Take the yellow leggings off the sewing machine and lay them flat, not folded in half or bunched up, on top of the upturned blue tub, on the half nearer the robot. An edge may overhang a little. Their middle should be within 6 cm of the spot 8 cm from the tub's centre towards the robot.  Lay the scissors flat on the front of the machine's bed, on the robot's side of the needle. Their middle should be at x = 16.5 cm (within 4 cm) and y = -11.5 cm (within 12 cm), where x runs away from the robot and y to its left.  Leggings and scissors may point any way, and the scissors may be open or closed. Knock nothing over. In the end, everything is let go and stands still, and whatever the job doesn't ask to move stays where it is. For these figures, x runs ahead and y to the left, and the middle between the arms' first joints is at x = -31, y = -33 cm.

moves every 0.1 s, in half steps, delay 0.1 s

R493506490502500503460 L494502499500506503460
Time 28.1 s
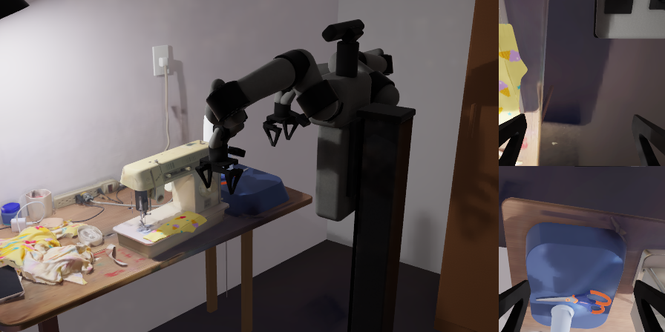C521 R537666736497600503440500420089e621602749 L487680659502600499580498440089e496592585

R483510480506500508460 L488504497500512507460
R464522455512500516460 L477508492497530517460
R450532435514498522477 L462514486495542524477
R439544414516498528493e466518498 L455516479493548528493e518466497
R426540413521498535500e449514498 L448516476494554529500e518466497
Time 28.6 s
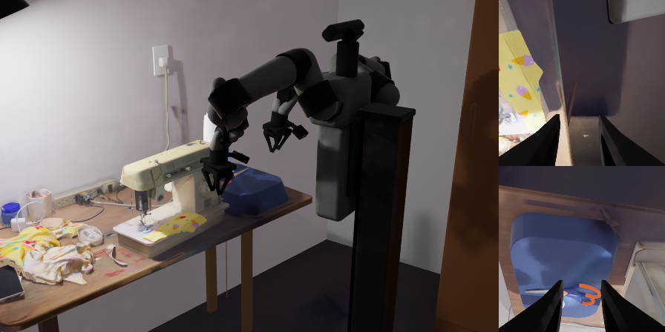C521 R531674727488599512439502421032e619610749 L483683659490599499562506422032e498590584

R407526414528498541500 L437510489499558536500
R405522408525496541500 L434506502503558538500
R417534407522500536500e431618471 L444514489501558534500
R428544399517500533500e426606460 L446516488499558533500
R420538415522500533500 L444514489501556532500
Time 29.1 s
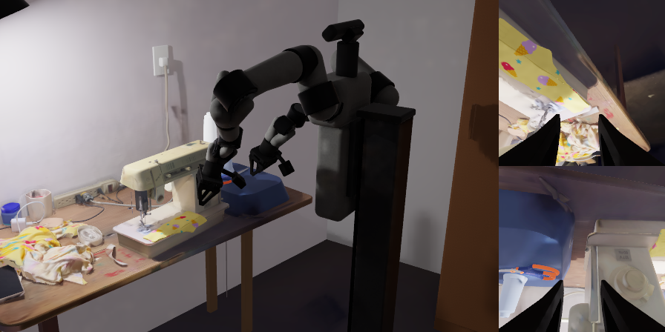C521 R514684707461587530440502420032e606626745 L472688656466594506517512402032e501586583

R414532417521500535500 L444514492501558532500
R418542419515500527500 L446520490500556530500
R413540433513502525500 L444524494500556530500
R405532456510502520500e418536446 L438532504500556527500
R407532464503500515500e417514455 L440544507499554523500
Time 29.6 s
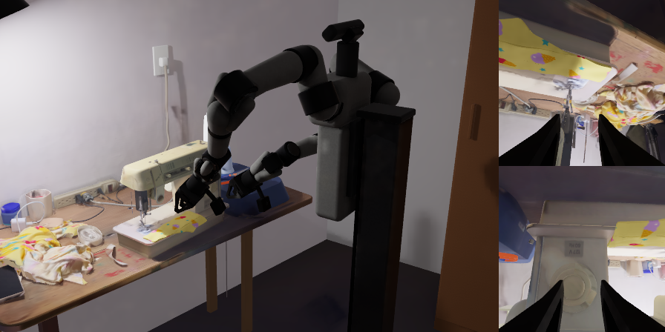C521 R494696689442567546440503420032e589649730 L456692652447581526465507406032e501586583

R411520484504498512500 L444546512498538514500
R419512495502498509500 L449540518500522507500
R444506499499500506500 L470526527504514502500
R466502498e463480497 L486520518503508498500
R485500493e475478506 L498510511503506498500
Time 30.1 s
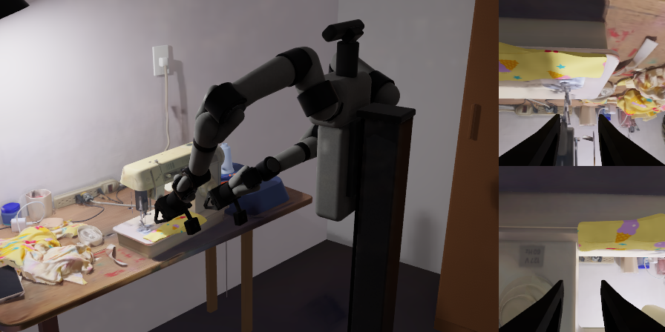C521 R475704686439562549439502421032e574652721 L440701653445574538442499419032e495595590

R487492502 L502502506
R487488502 L505500506
R490490500 L505500506
R492490499 L505498506
R492490499 L503498508
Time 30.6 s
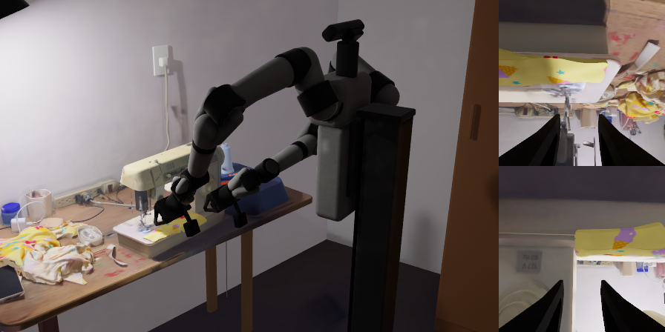C521 R475705685439563549439503421032e571650721 L440703654446575538441499419032e494596591

R494492502 L501498504
R496494501
R497496500
hold
hold
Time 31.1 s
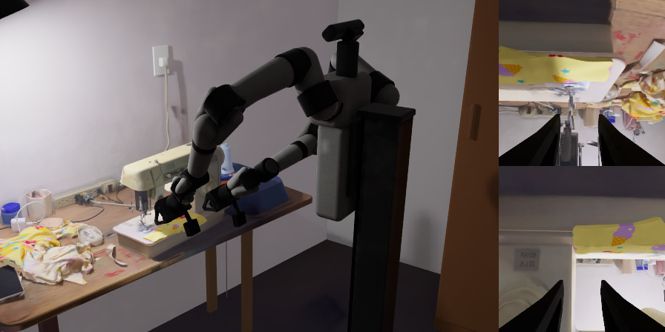C521 R474705685438562548439502421032e571650721 L441703655447575540440500420032e494597591

R494504505 L490508500
R487512512 L480514500
R476526525 L465528503
R472540536e476484498 L455542506
R474544532e472484496 L462548509
R476538525 L477552509
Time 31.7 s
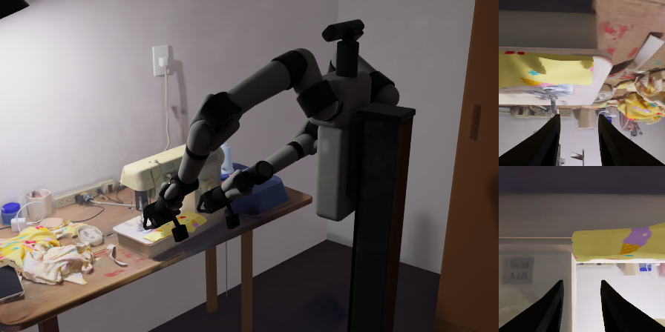C521 R469709691438562548439500421032e568649721 L430708654445573540440500420032e492602595

R484528509 L494544509
R494522505 L502532509
R500516497 L504516505
R503510498e493492500 L501504504
R503506500e494492502 L502502503
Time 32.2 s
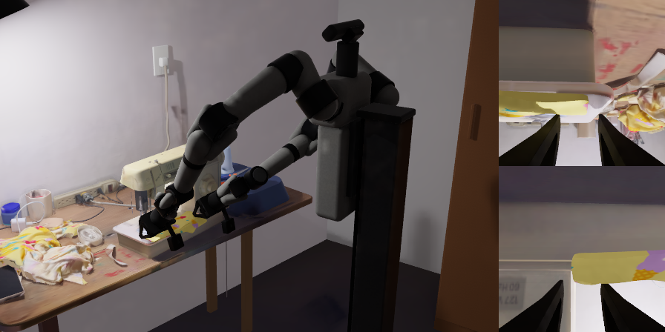C521 R465714693438562548439501421032e565648719 L428715656446574541440500420032e490609599

R503506500 L502502503
R503506500 L504502502
R503506500 L504502502
R503504500 L504502502
R503504500 L503502500
R503504500
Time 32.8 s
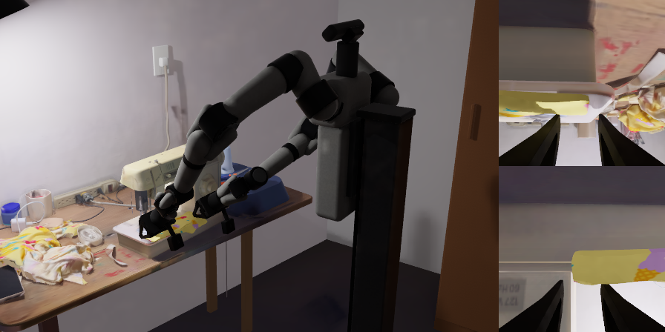C521 R465714693438562548439500421032e564647719 L428715656447574541440500420032e490609599

hold
hold
hold
hold
R501500502500500500468 L500500500500500500468
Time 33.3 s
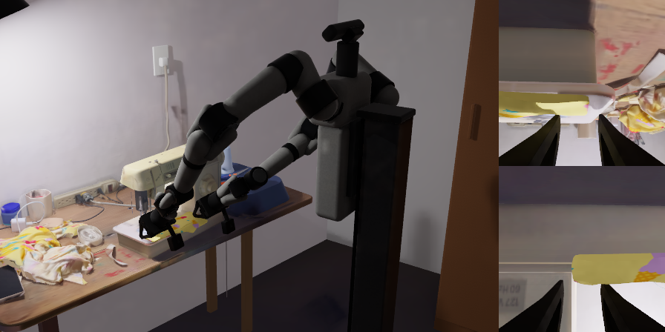C521 R465715693438562548439501421032e564647719 L428715656447574541440500420032e490609599

R501500502500500500468 L501500502500500500468
R502500499500500500483 L500502497498500501483
R499500498500500500492 L502504496498500501492
R499500498500500500492 L499500498500498500492
R500500500500500500492 L499500498500498500492
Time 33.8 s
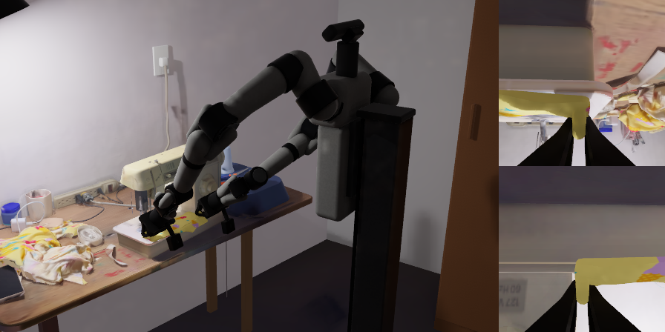C521 R465715694438562548439501421008e565647719 L427715656447574541439500420009e490609599

hold
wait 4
R506488495 L505486496
R513476490 L510474490
R539458471 L538456477
R556442461 L552442459
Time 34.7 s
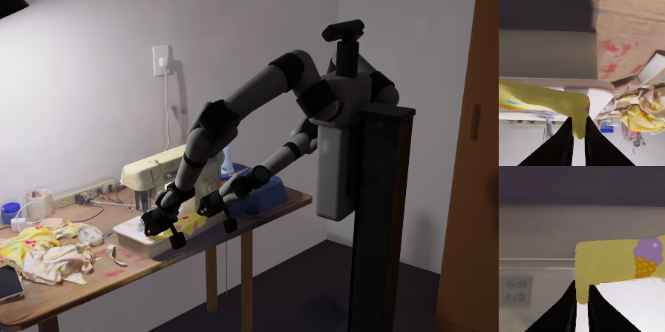C521 R468712692438562548439501421008e566647721 L431713655448575541439501421009e491606596

R584446455e526476535 L576442449
R600454464e529474536 L581444438498496507492
R612470514 L588452485498496507492
R608472559 L585458534498496507492
R597484608504506499492 L579466591502500506492
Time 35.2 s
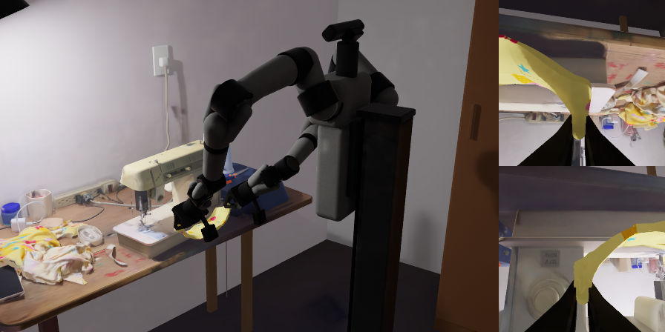C521 R489702681437563545442499419008e573642729 L454704645449577539439501420009e499592584

R587490625504504499492 L568474606502500506492
R581490627 L569486613
R583490623e579400543 L576488616
R580490622e575400531 L572488618
R574490624 L572492618
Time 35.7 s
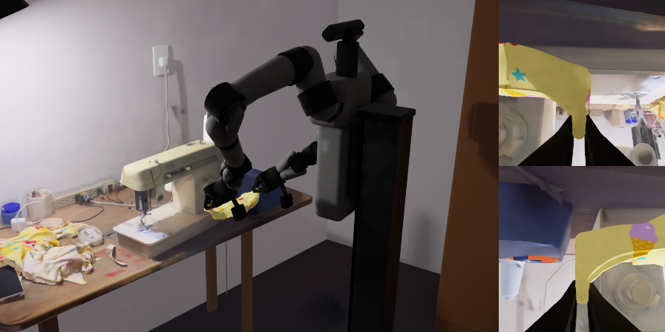C521 R513700708438563547440500420008e594623744 L475699671448576540439500421009e495595591

R568492626 L563492622
R568496626 L563496625
R562500628 L555502626
R556502633 L547506624
R542502631 L537510617
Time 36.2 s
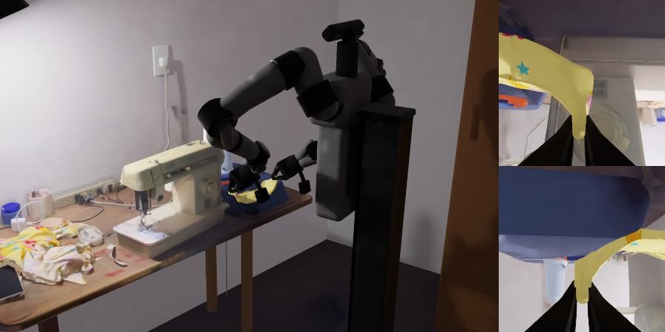C521 R532700740438563546440500420008e613603746 L495698705449575542438502421009e489611614

R534502624503504500492 L533510615
R528504601 L523510595
R524504579 L520508577
R515502551 L510508547
R509504533 L501504529
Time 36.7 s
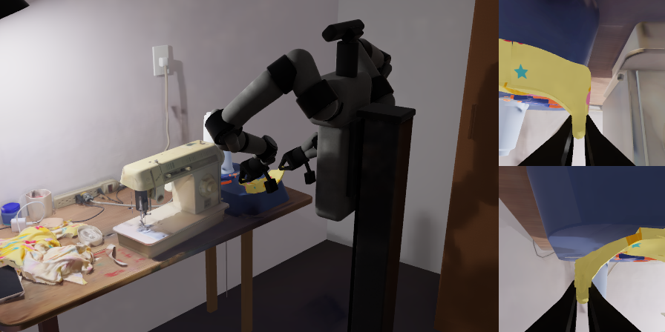C521 R539700766438562549438500421008e617598745 L503700729449574543438502422009e492622634

R505504514 L496502511
R502500506 L490504500495498504492
L489502496
L488502497
L488500497
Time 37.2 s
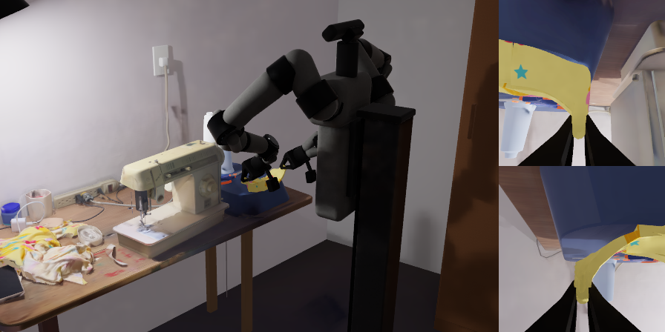C521 R540701769439562549438501421008e618598745 L504701732449575543437502422009e493623637

L488500497
L490500497
L493500498
hold
hold
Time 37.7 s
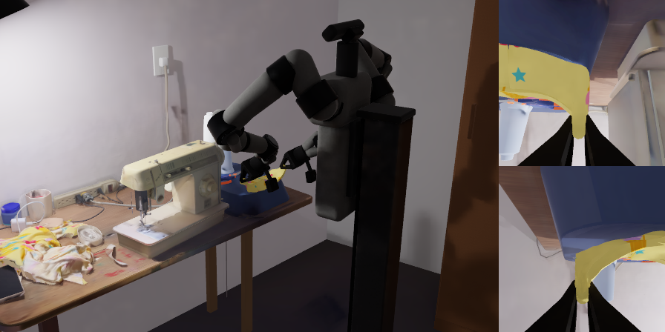C521 R540701769439562549438501421008e618598745 L503701732448575541438500422009e493623637

hold
hold
hold
R498492501 L496492501
R500484503 L496484501
R499476506 L496474501
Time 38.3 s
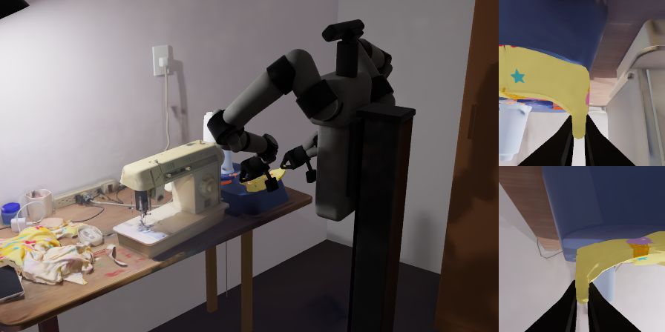C521 R540701769439563548438501421008e618597745 L502700732448575541438500421009e493623637

R498470507 L494472499
R500474507 L493474498
R500476507 L494478495
R504486505 L496488495
R502494503 L495496496
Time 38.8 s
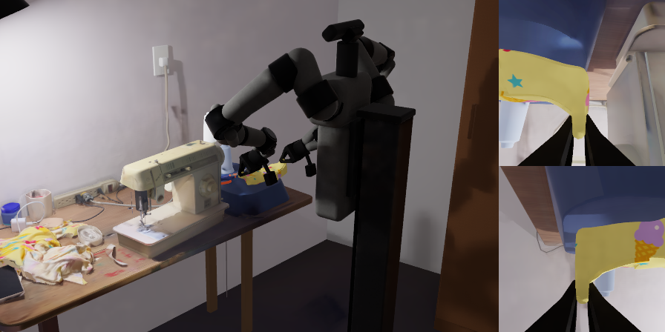C521 R539695770438562548439500421008e620593744 L501695732448575541438500422009e491619636

L496502495
L496502495
L496500495
L499500496
L498500497
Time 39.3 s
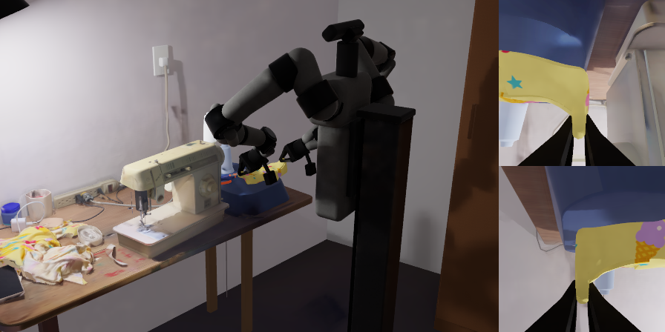C521 R539694770438562548439500421008e620593743 L501694732448575541438500421009e491619636

R504502502
hold
hold
hold
hold
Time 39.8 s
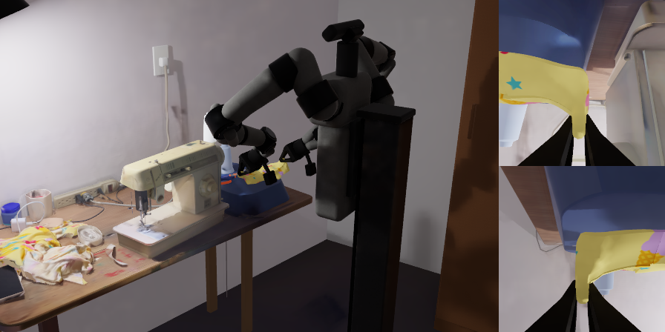C521 R539694770438562548439500421008e620593743 L501694732448575541438500421009e491619636

hold
hold
hold
hold
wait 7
R496510505 L496512505
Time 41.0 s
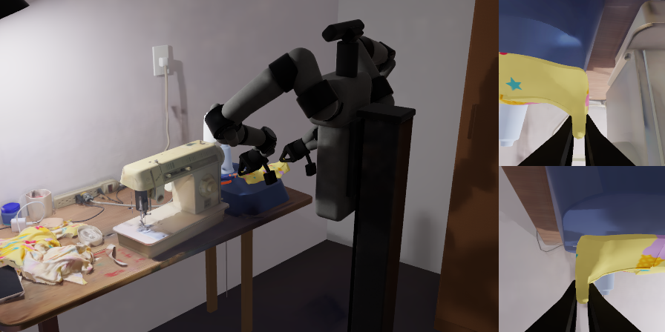C521 R539695770438562548439500421008e620593743 L501694732448575541438500422009e491619636

R494520512 L494522509
R490540520 L489540523
R487552530 L488556534
R488560534 L485556541
R489558533 L487554540504504499492
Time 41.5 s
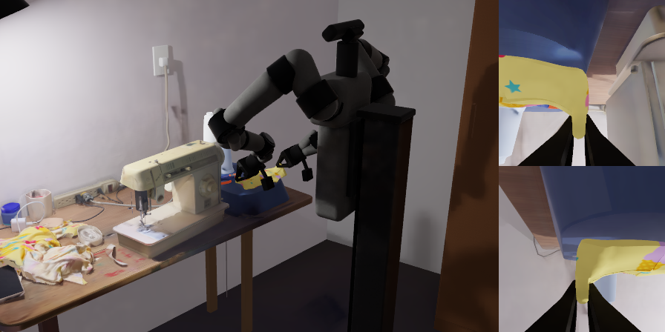C521 R536702774437562547440500420008e615600746 L498702735446575539440498420009e494624640

R484544532 L484542539504504499492
R481532531 L480532540503506498492
R483520527 L483518535506506498492
R489514518 L489510526504504499492
R498510511 L497506517503504498492
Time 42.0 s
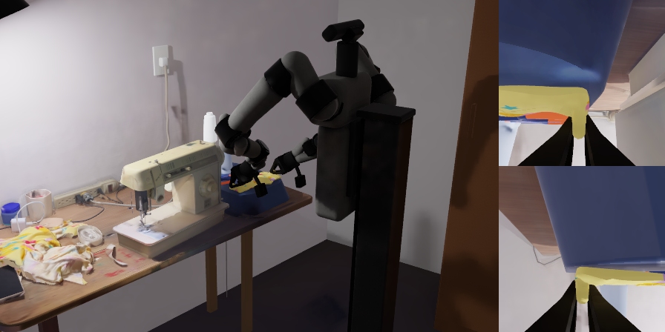C521 R531710780437562548439500421008e609608747 L493710742446575539440498420009e498629646

R502506506 L502504513505506496492
R505504504 L506504511505506496492
R505504504 L504502509503506498492
R506504501 L504502509503506498492
R507504502 L504502509503504498492
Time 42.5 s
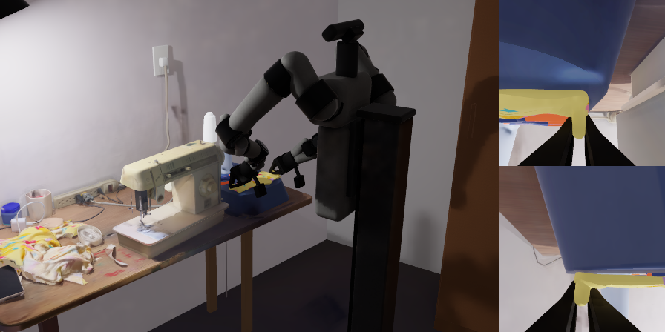C521 R530711781437562548439500421008e609609747 L493711743446575539440498420009e498629646

R504502502 L506500508
R504502502 L505500506
R504502502 L505498506
L504498505
L502498503
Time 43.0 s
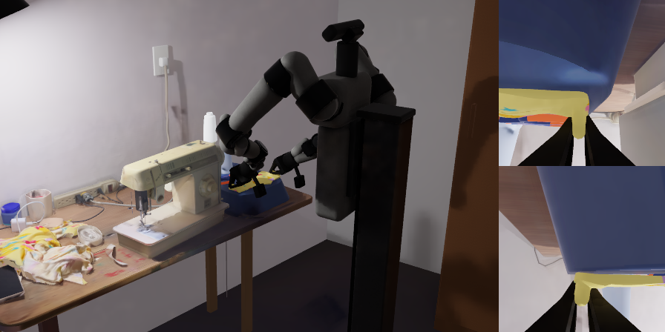C521 R530711782438562548439500421008e609609747 L493711743447575540439499421009e498629647

hold
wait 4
R500500500500500500521 L501500502500502500521
R500500500500500500521 L501500502500500500521
R499500498501500502517 L501500502502500499517
R490500490 L504498502
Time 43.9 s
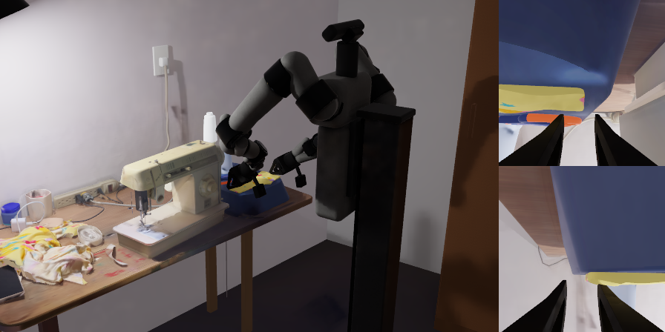C521 R532711783439562549438501422027e609609747 L492711744447575540439499421027e498629647

R492500489 L504498502
R491498492
R494498495
R494500495
R495500494
R496500495
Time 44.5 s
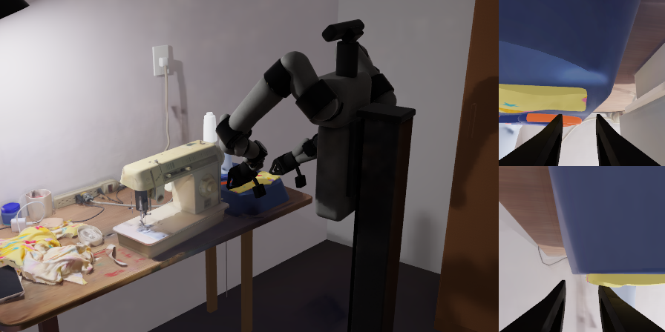C521 R532711783439562549438501422028e609609747 L492711744447575541438499421028e498629646

hold
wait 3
L507490492
L513482488
R500486497 L523460468
R496472495 L524446445496496501500
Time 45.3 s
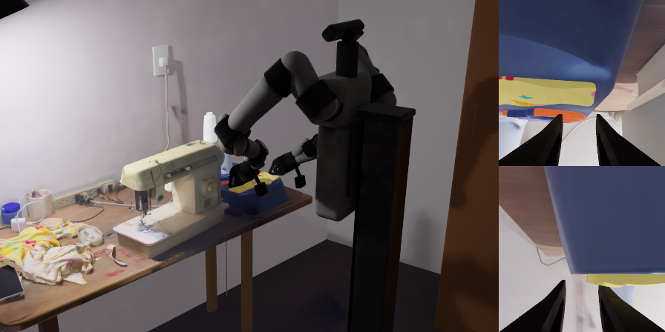C521 R531711782438562549438501421028e609609747 L494710743449575543437502422028e497629645

R487452492495506496500 L514446400486494495500
R478432504490516493500 L501452367480492490500
R468438504487522492500 L492460344476490488500
R466454505487524492500 L490462341478490487500
R468470501484524489500 L480462341479492488500
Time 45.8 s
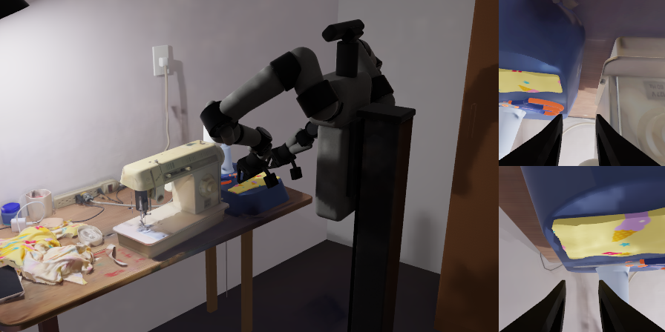C521 R528703777448571548430497429028e610601747 L503696717459583537438504422028e489613625

R465476493483522490500 L472464344479494488500
R462478496484522492500 L460470351484498489500
R465482496483524490500 L451470357489498488500
R466484495482524489500 L433476358490496490500
R465482496483524490500 L424478367492498493500
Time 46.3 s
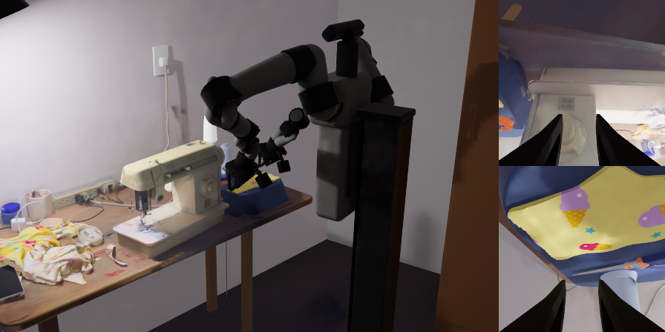C521 R521701773467584543416495446028e605600748 L494688680468592524440501420028e493591596

R467484499483524490500 L419480371494498495500
R468486497483524490500 L418484369492498496500
R464486495483524490500 L409484366493498498500
R461486491483524490500 L414482370492498496500
R455488486483522490500 L416482373492498496500
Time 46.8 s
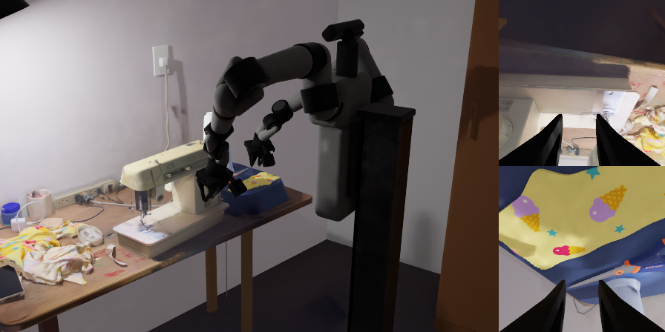C521 R514699770485593533406497466028e597603749 L476684649475595520440501420028e508577579

R450492480483522490500 L415480379495500496500
R443498473487516492500 L428484389495500496500
R441504467489512496500 L438486402495498496500
R455504473494508499500 L454490427496500495500
R469498485 L462492439
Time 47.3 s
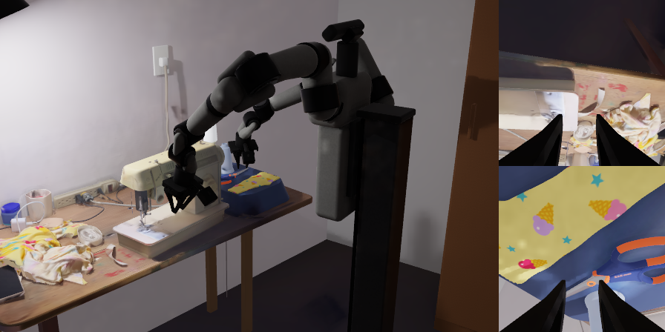C521 R502699762496597524402501479028e585608747 L457680622478596518440501420028e513574574

R487496502 L481500457495500496500
R497496512e503508500 L487500470
R498494514 L493498488
R500494510 L499500496
R502494509
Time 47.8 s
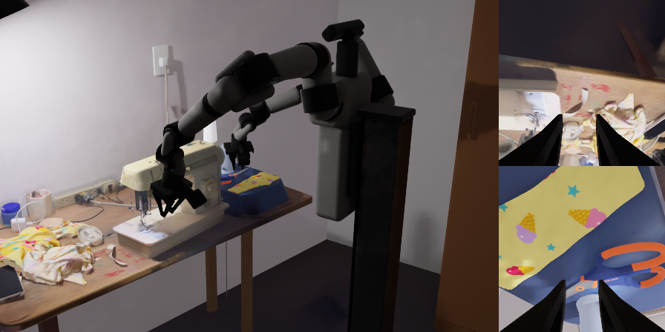C521 R499700760496597523402501480028e583611747 L452679614479596516440500420028e513574574

R500494510
R499494508
R498494507
R498496504
hold
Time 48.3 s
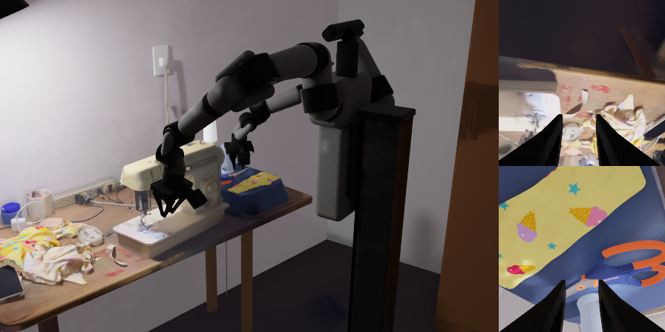C521 R499700761496597523402501481028e583611747 L452679614479597516440500420028e513574574

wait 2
R496508505500500503500
R493518508499500506500
R482536513499500508500
R476552508496498511500
R468546501494498509500
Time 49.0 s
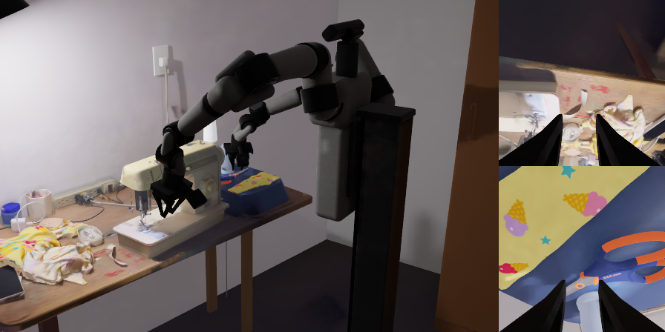C521 R497703765493597524402497482028e582613746 L452679614479597515440500420028e513574574

R466534498496498505500
R469526495
R481528491
R494528495
R496524498
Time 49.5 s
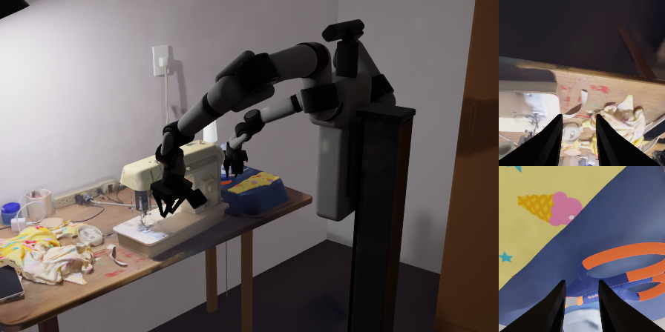C521 R493711766491597523402495482028e577619744 L452679614479597515440500420028e513574574

R493512498
R494508495
R497508492
R497508492
R498508491
R498508491
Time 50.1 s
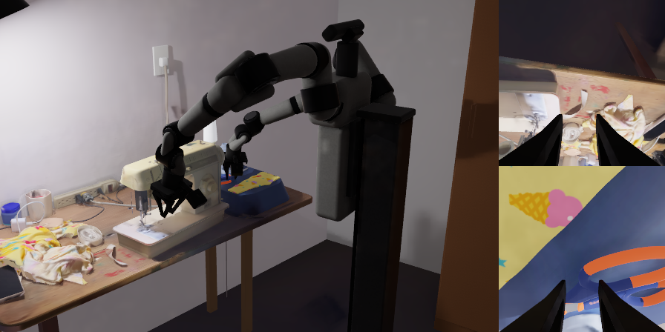C521 R492712767490597523402494482028e576620743 L452679614479597515440500420028e513574574

R498506494
R499504496
hold
R498496501
R498496501
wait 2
R500500500500500500495
R500500500500500500495
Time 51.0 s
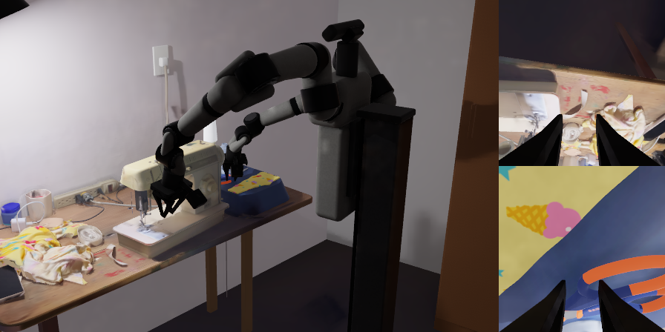C521 R492713766490597522402494481027e576621743 L452679614479597515440500420028e513574574

R500500500500500500490
R500500500500500500490
R500500500500500500490
R501500502500500500492
R501500502500500500493
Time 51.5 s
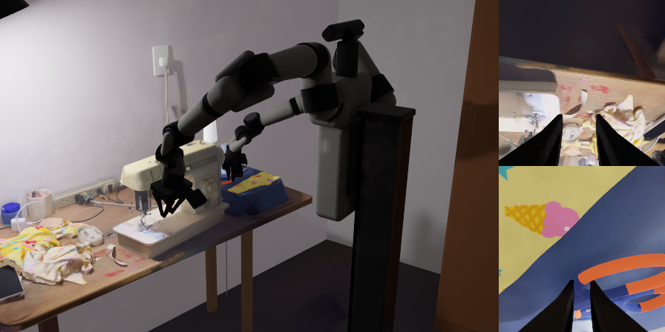C521 R492713766489597522402493481013e576621743 L452679614479597515440500420028e513574574

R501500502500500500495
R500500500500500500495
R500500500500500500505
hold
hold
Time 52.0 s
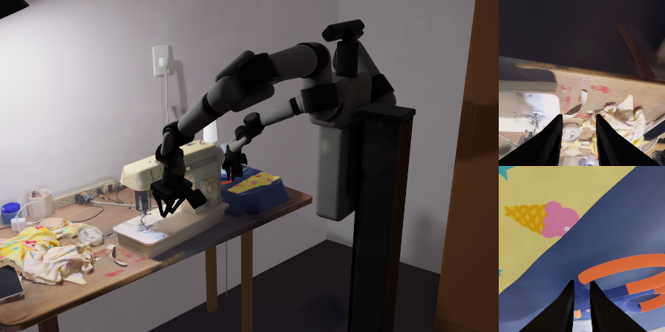C521 R492713766489597522402493481013e576621743 L452679614479597515440500420028e513574574

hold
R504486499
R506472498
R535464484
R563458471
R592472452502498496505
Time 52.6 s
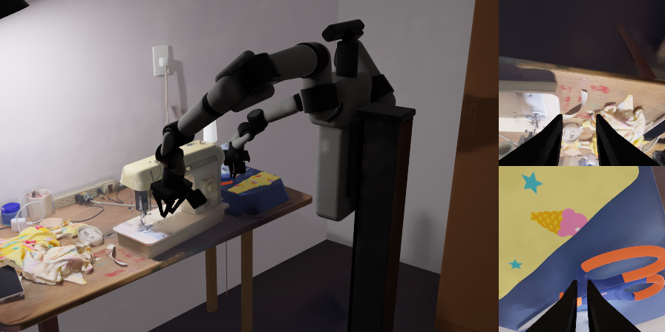C521 R495708762487597521402492480008e581617745 L452679614479597515440500420028e513574574

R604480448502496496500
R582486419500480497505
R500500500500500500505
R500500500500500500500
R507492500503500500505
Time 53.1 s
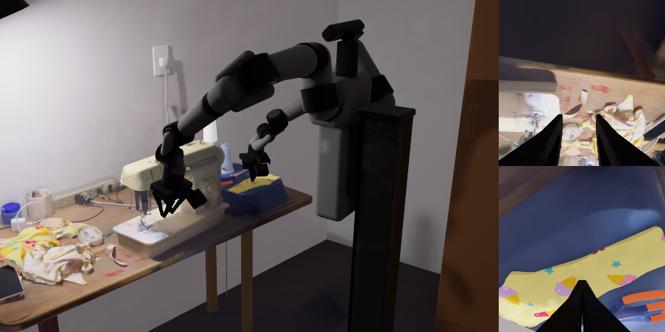C521 R511706751489597521404494474000e594610748 L452679614479597515440500420028e513574574

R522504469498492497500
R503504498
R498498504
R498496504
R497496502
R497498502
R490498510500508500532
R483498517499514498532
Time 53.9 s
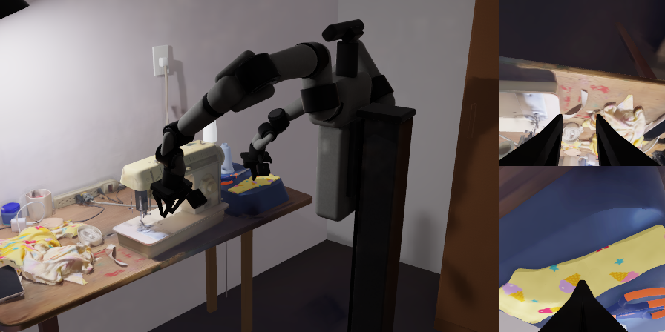C521 R513706749489597521404495473000e595609748 L452679614479597515440500420028e513574574

R470498530499528496522
R465502536500536493500
R462506533498536494500
R465506526498534494500
R478508514498526494500
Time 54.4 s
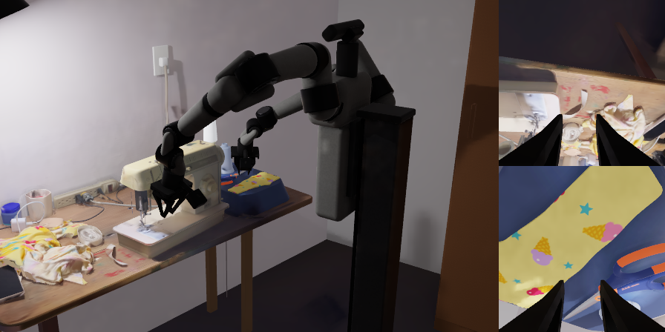C521 R503704760496597524400496499031e587613747 L452679614479597515440500420028e513574574

R485508503498516497500
R499508496498508497500
R506508495
R508506494
R508506494
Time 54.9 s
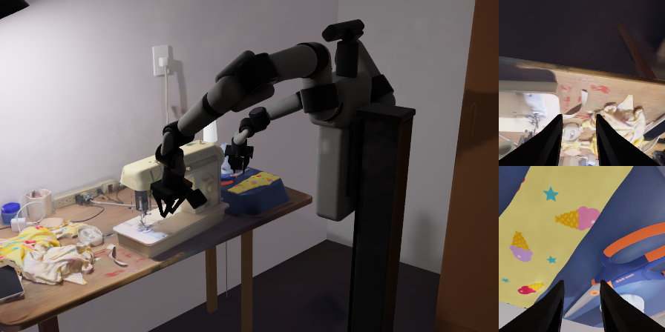C521 R500704762499597525400497508031e583616746 L452679614479597515440500420028e513574574

R507506492
R507506492
R505506496
R503502498
R500502497
hold
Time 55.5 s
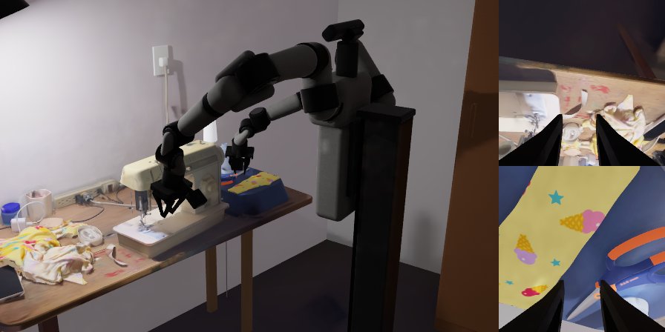C521 R501705762500597524400498509031e583616746 L452679614479597515440500420028e513574574

hold
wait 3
R493508500
R487514500
R476520501
R466520501
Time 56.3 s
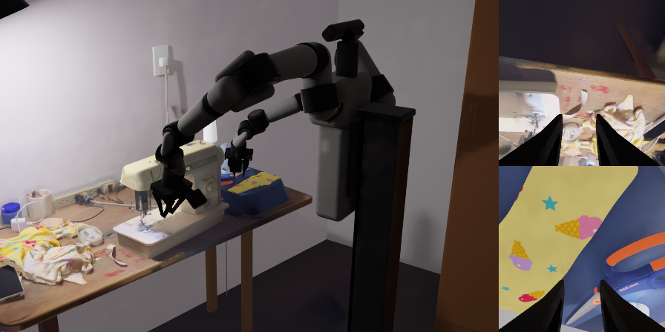C521 R500707762501597524401499510031e581617745 L452679614479597515440500420028e513574574

R464516499
R466512498
R478514501
R491518504
R498518504
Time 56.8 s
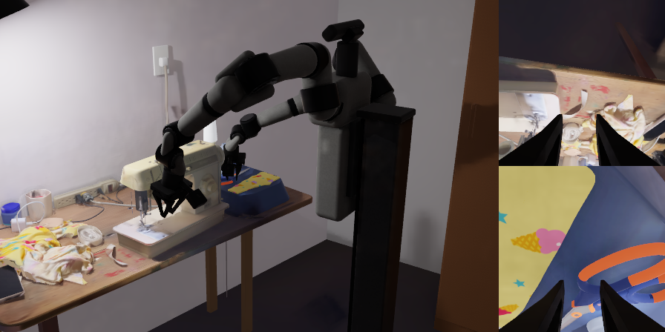C521 R494711762502597524401499510031e574622742 L452679614479597515440500420028e513574574

R496514508
R492504506
R492502503
R494500502
R494500502
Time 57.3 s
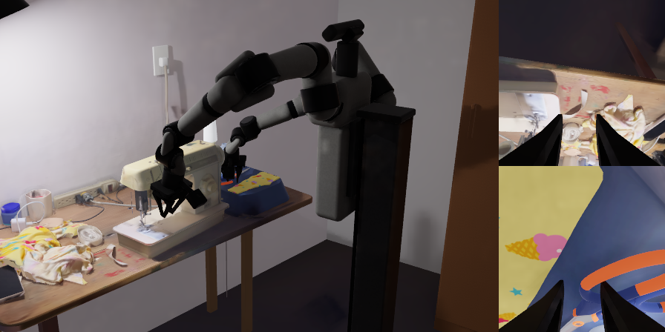C521 R494714763502597523401500510031e574623742 L452679614479597515440500420028e513574574

R496500501
R496502501
R496502501
R497500502
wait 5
R498502501501500502495
R497502502501500502495
R498502501500500500490
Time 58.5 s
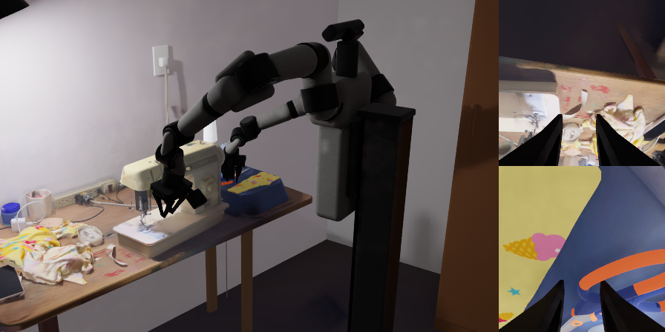C521 R494714763502597524400499510031e574623742 L452679614479597515440500420028e513574574

R500502500500500500490
R500502497500500500490
R500500497498500501490
R500500497500500500491
R502500499500500500493
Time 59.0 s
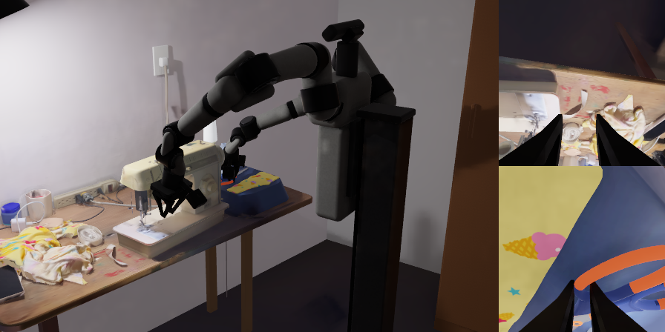C521 R493714764501597524400498510013e574623742 L452679614479597515440500420028e513574574

R502500499499500498495
R502500499500500500495
R502500499500500500505
hold
hold
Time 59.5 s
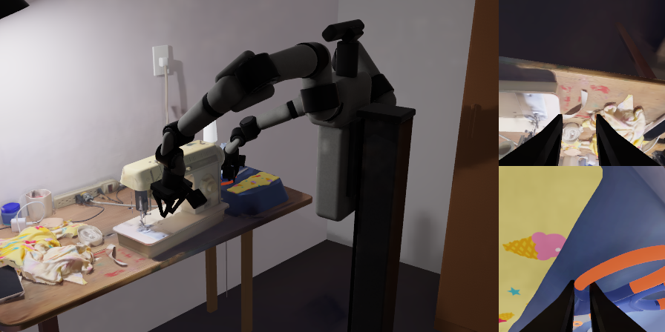C521 R493714764501597524400498510013e574623742 L452679614479597515440500420028e513574574

hold
R500496500
R502494499
R502488499
R501484502
R499482506
R500482507
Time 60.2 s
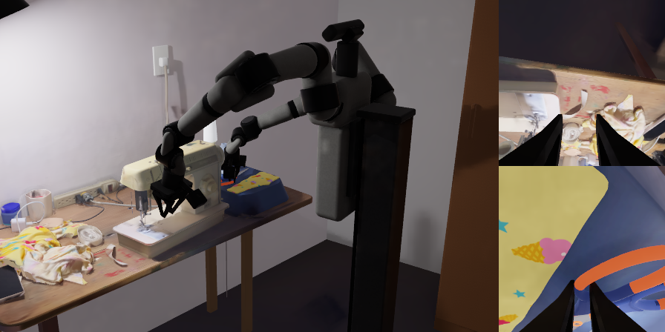C521 R494713763500597523400498509013e575623742 L452679614479597515440500420028e513574574

R499484508
R498486507
R498488507
R498488507
R498490507
R498490507
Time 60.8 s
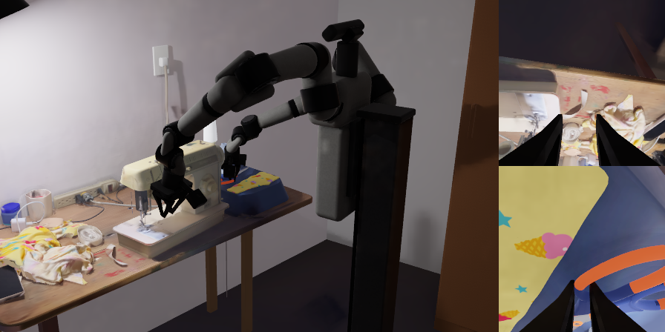C521 R494712763500597523400498509013e575622742 L452679614479597515440500420028e513574574

R498492504
R500496503
hold
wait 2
R510494500
R520490497
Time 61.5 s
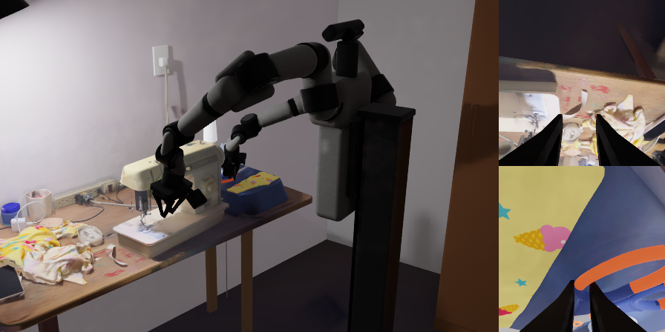C521 R494711763501597524400498509013e576621743 L452679614479597515440500420028e513574574

R544484490
R565478480
R579478462500498500500
R582476449500496500500
R566482424500482500500
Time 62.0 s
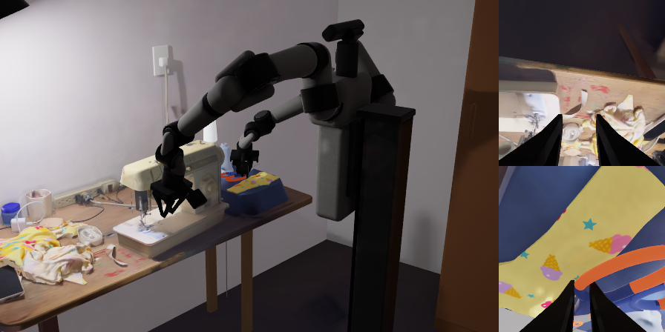C521 R508706756501597523400499508013e587615747 L452679614479597515440500420028e513574574

R545486410501470502500
R518492397501456504500
R504494390499446506500
R496496386499444506500
R494496380499444506500e488514494
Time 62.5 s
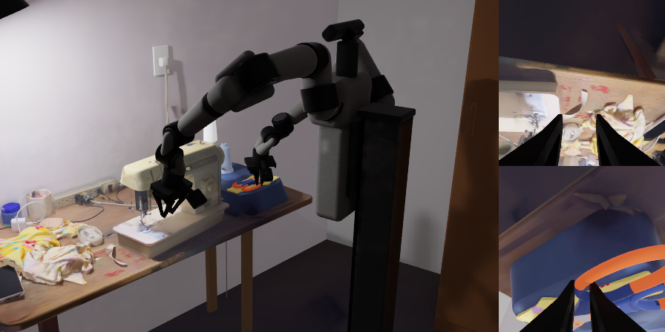C521 R518705731495597522403501475012e593610747 L452679614479597515440500420028e513574574

R479498374498448504500e472528493
R477502371498456501500
R472506371497464500500
R463506373497472500500
R445504382498482501500
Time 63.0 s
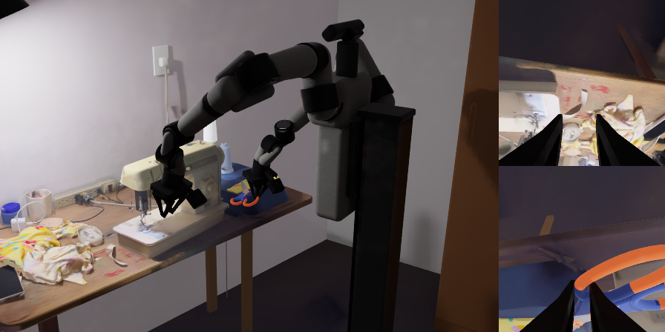C521 R513705701486597518420499441012e584616744 L452679614479597515440500420028e513574574

R440508388498488501500
R437508388497494502500
R434506387
R430504388
R430502388
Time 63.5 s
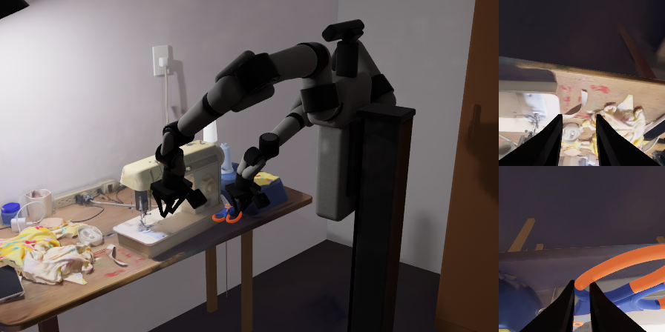C521 R499707676484597518424499435012e565628731 L452679614479597515440500420028e513574574

R426502396
R419502403
R412502438
R412504468
R424504499
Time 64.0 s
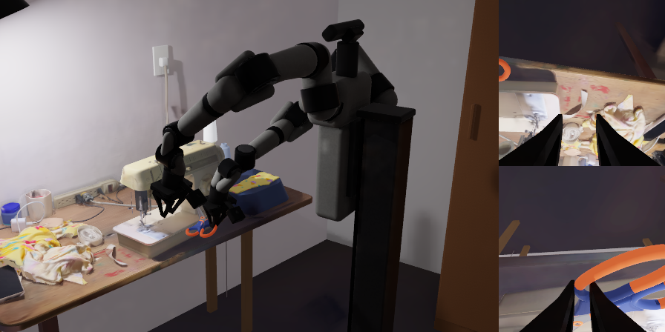C521 R479709657484597518424499435012e549635713 L452679614479597515440500420028e513574574

R443504510e475482476
R465502506e483484487
R474496505
R484494499
R491496492
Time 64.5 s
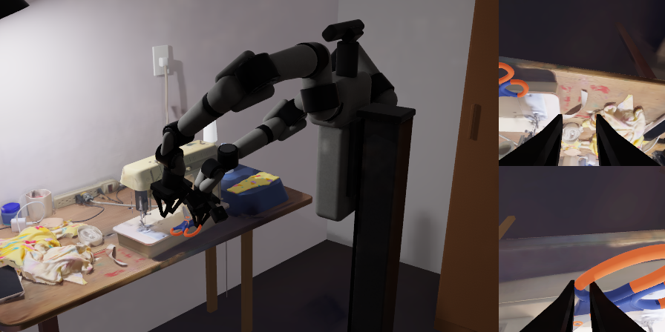C521 R469710661485597518423500436012e544633708 L452679614479597515440500420028e513574574

R492498493
R494498492
R494498492
R494496492
R495498494
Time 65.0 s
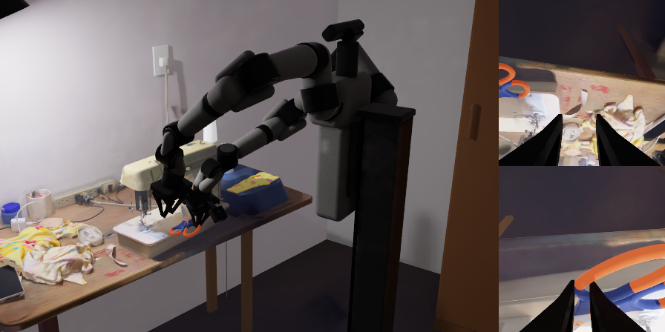C521 R468710661484597517424499436012e544632707 L452679614479597515440500420028e513574574

hold
hold
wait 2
R492502509
R482504516
R467506529
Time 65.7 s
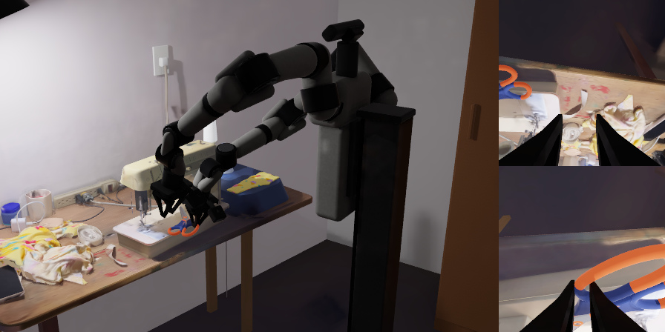C521 R467710661484597516424498435012e543632707 L452679614479597515440500420028e513574574

R455508536
R455512536
R461518529
R477518512
R490518500
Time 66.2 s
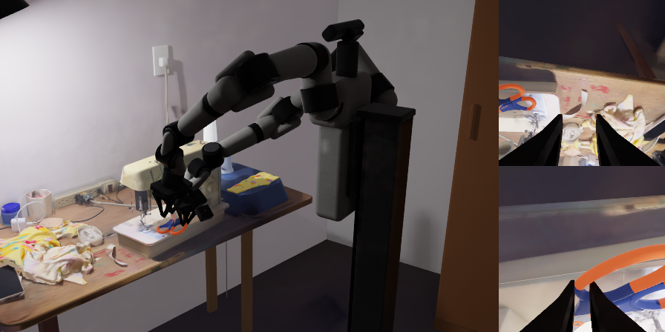C521 R457713670484597517424498435012e540629702 L452679614479597515440500420028e513574574

R498512491
R498502494
hold
hold
hold
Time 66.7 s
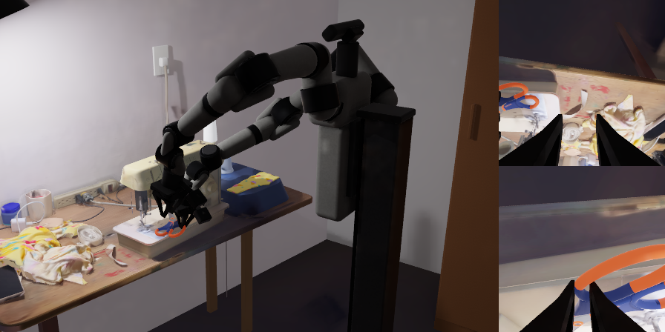C521 R456715670483597516424498435012e539629699 L452679614479597515440500420028e513574574

R501500502500500500515
R503502500500500500515
R501502502502500499510
hold
hold
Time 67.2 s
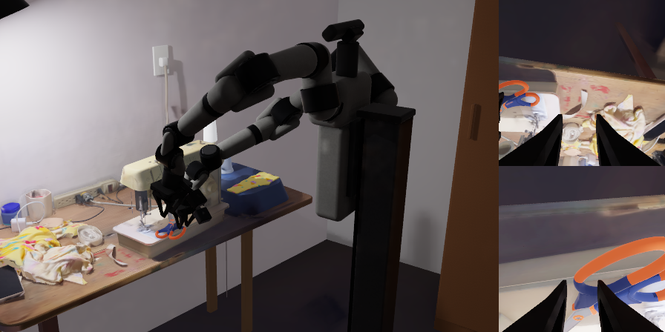C521 R456715670483597517424498435026e539629699 L452679614479597515440500420028e513574574

hold
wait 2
R503488500
R502476499
R520456497
R539446499
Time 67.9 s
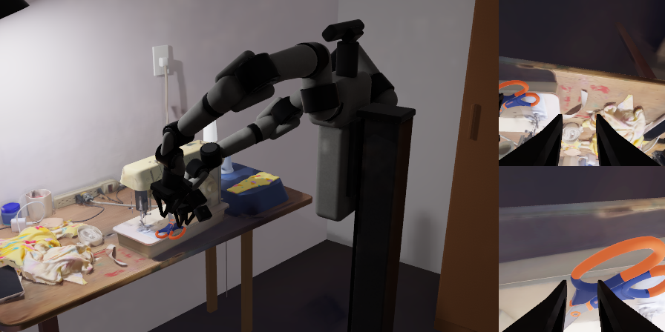C521 R457712668483597515424497435026e540629702 L452679614479597515440500420028e513574574

R569446499
R587452503
R599458516
R598456532
R592458551
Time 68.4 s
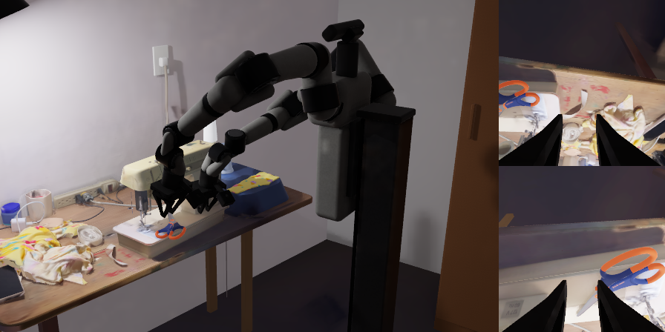C521 R475698665482597515425496434026e549627719 L452679614479597515440500420028e513574574

R587464557
R572472557e546444558
R560476548e535442544
R534480532
R520486517
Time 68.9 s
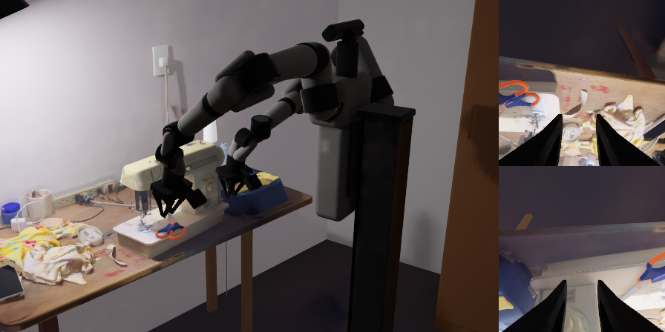C521 R494691675485597517424499435026e560617733 L452679614479597515440500420028e513574574

R510496507
R505498504
hold
hold
hold
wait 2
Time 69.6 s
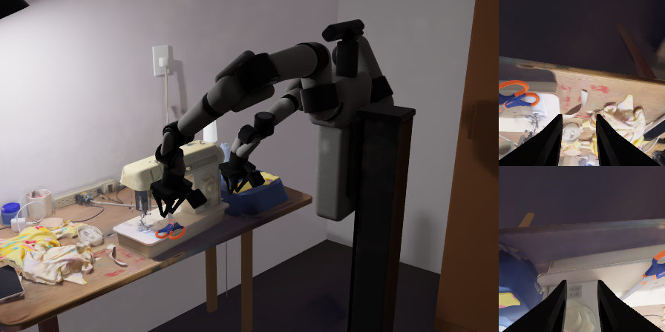C521 R496689677484597517424499435026e562615735 L452679614479597515440500420028e513574574

hold
hold
hold
hold
hold
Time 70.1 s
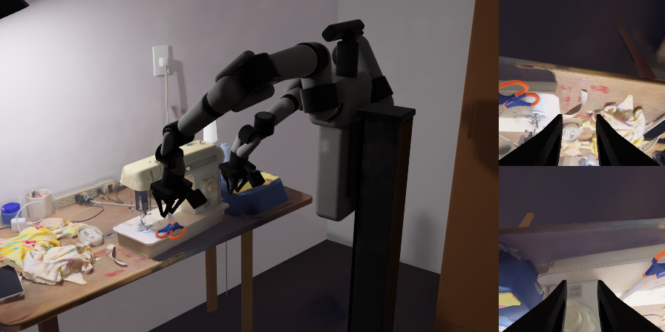C521 R496689677484597517424499435026e562615735 L452679614479597515440500420028e513574574

hold
hold
hold
hold
hold
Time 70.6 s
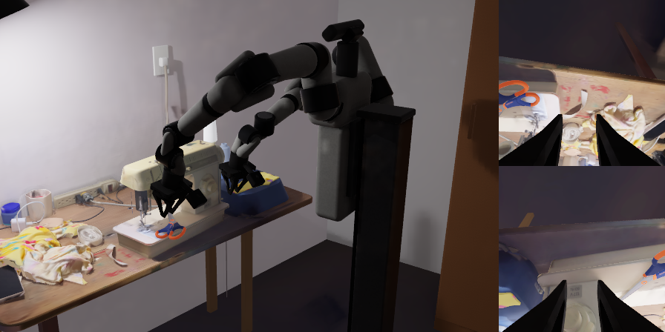C521 R496689677484597517424499435026e562615735 L452679614479597515440500420028e513574574

done
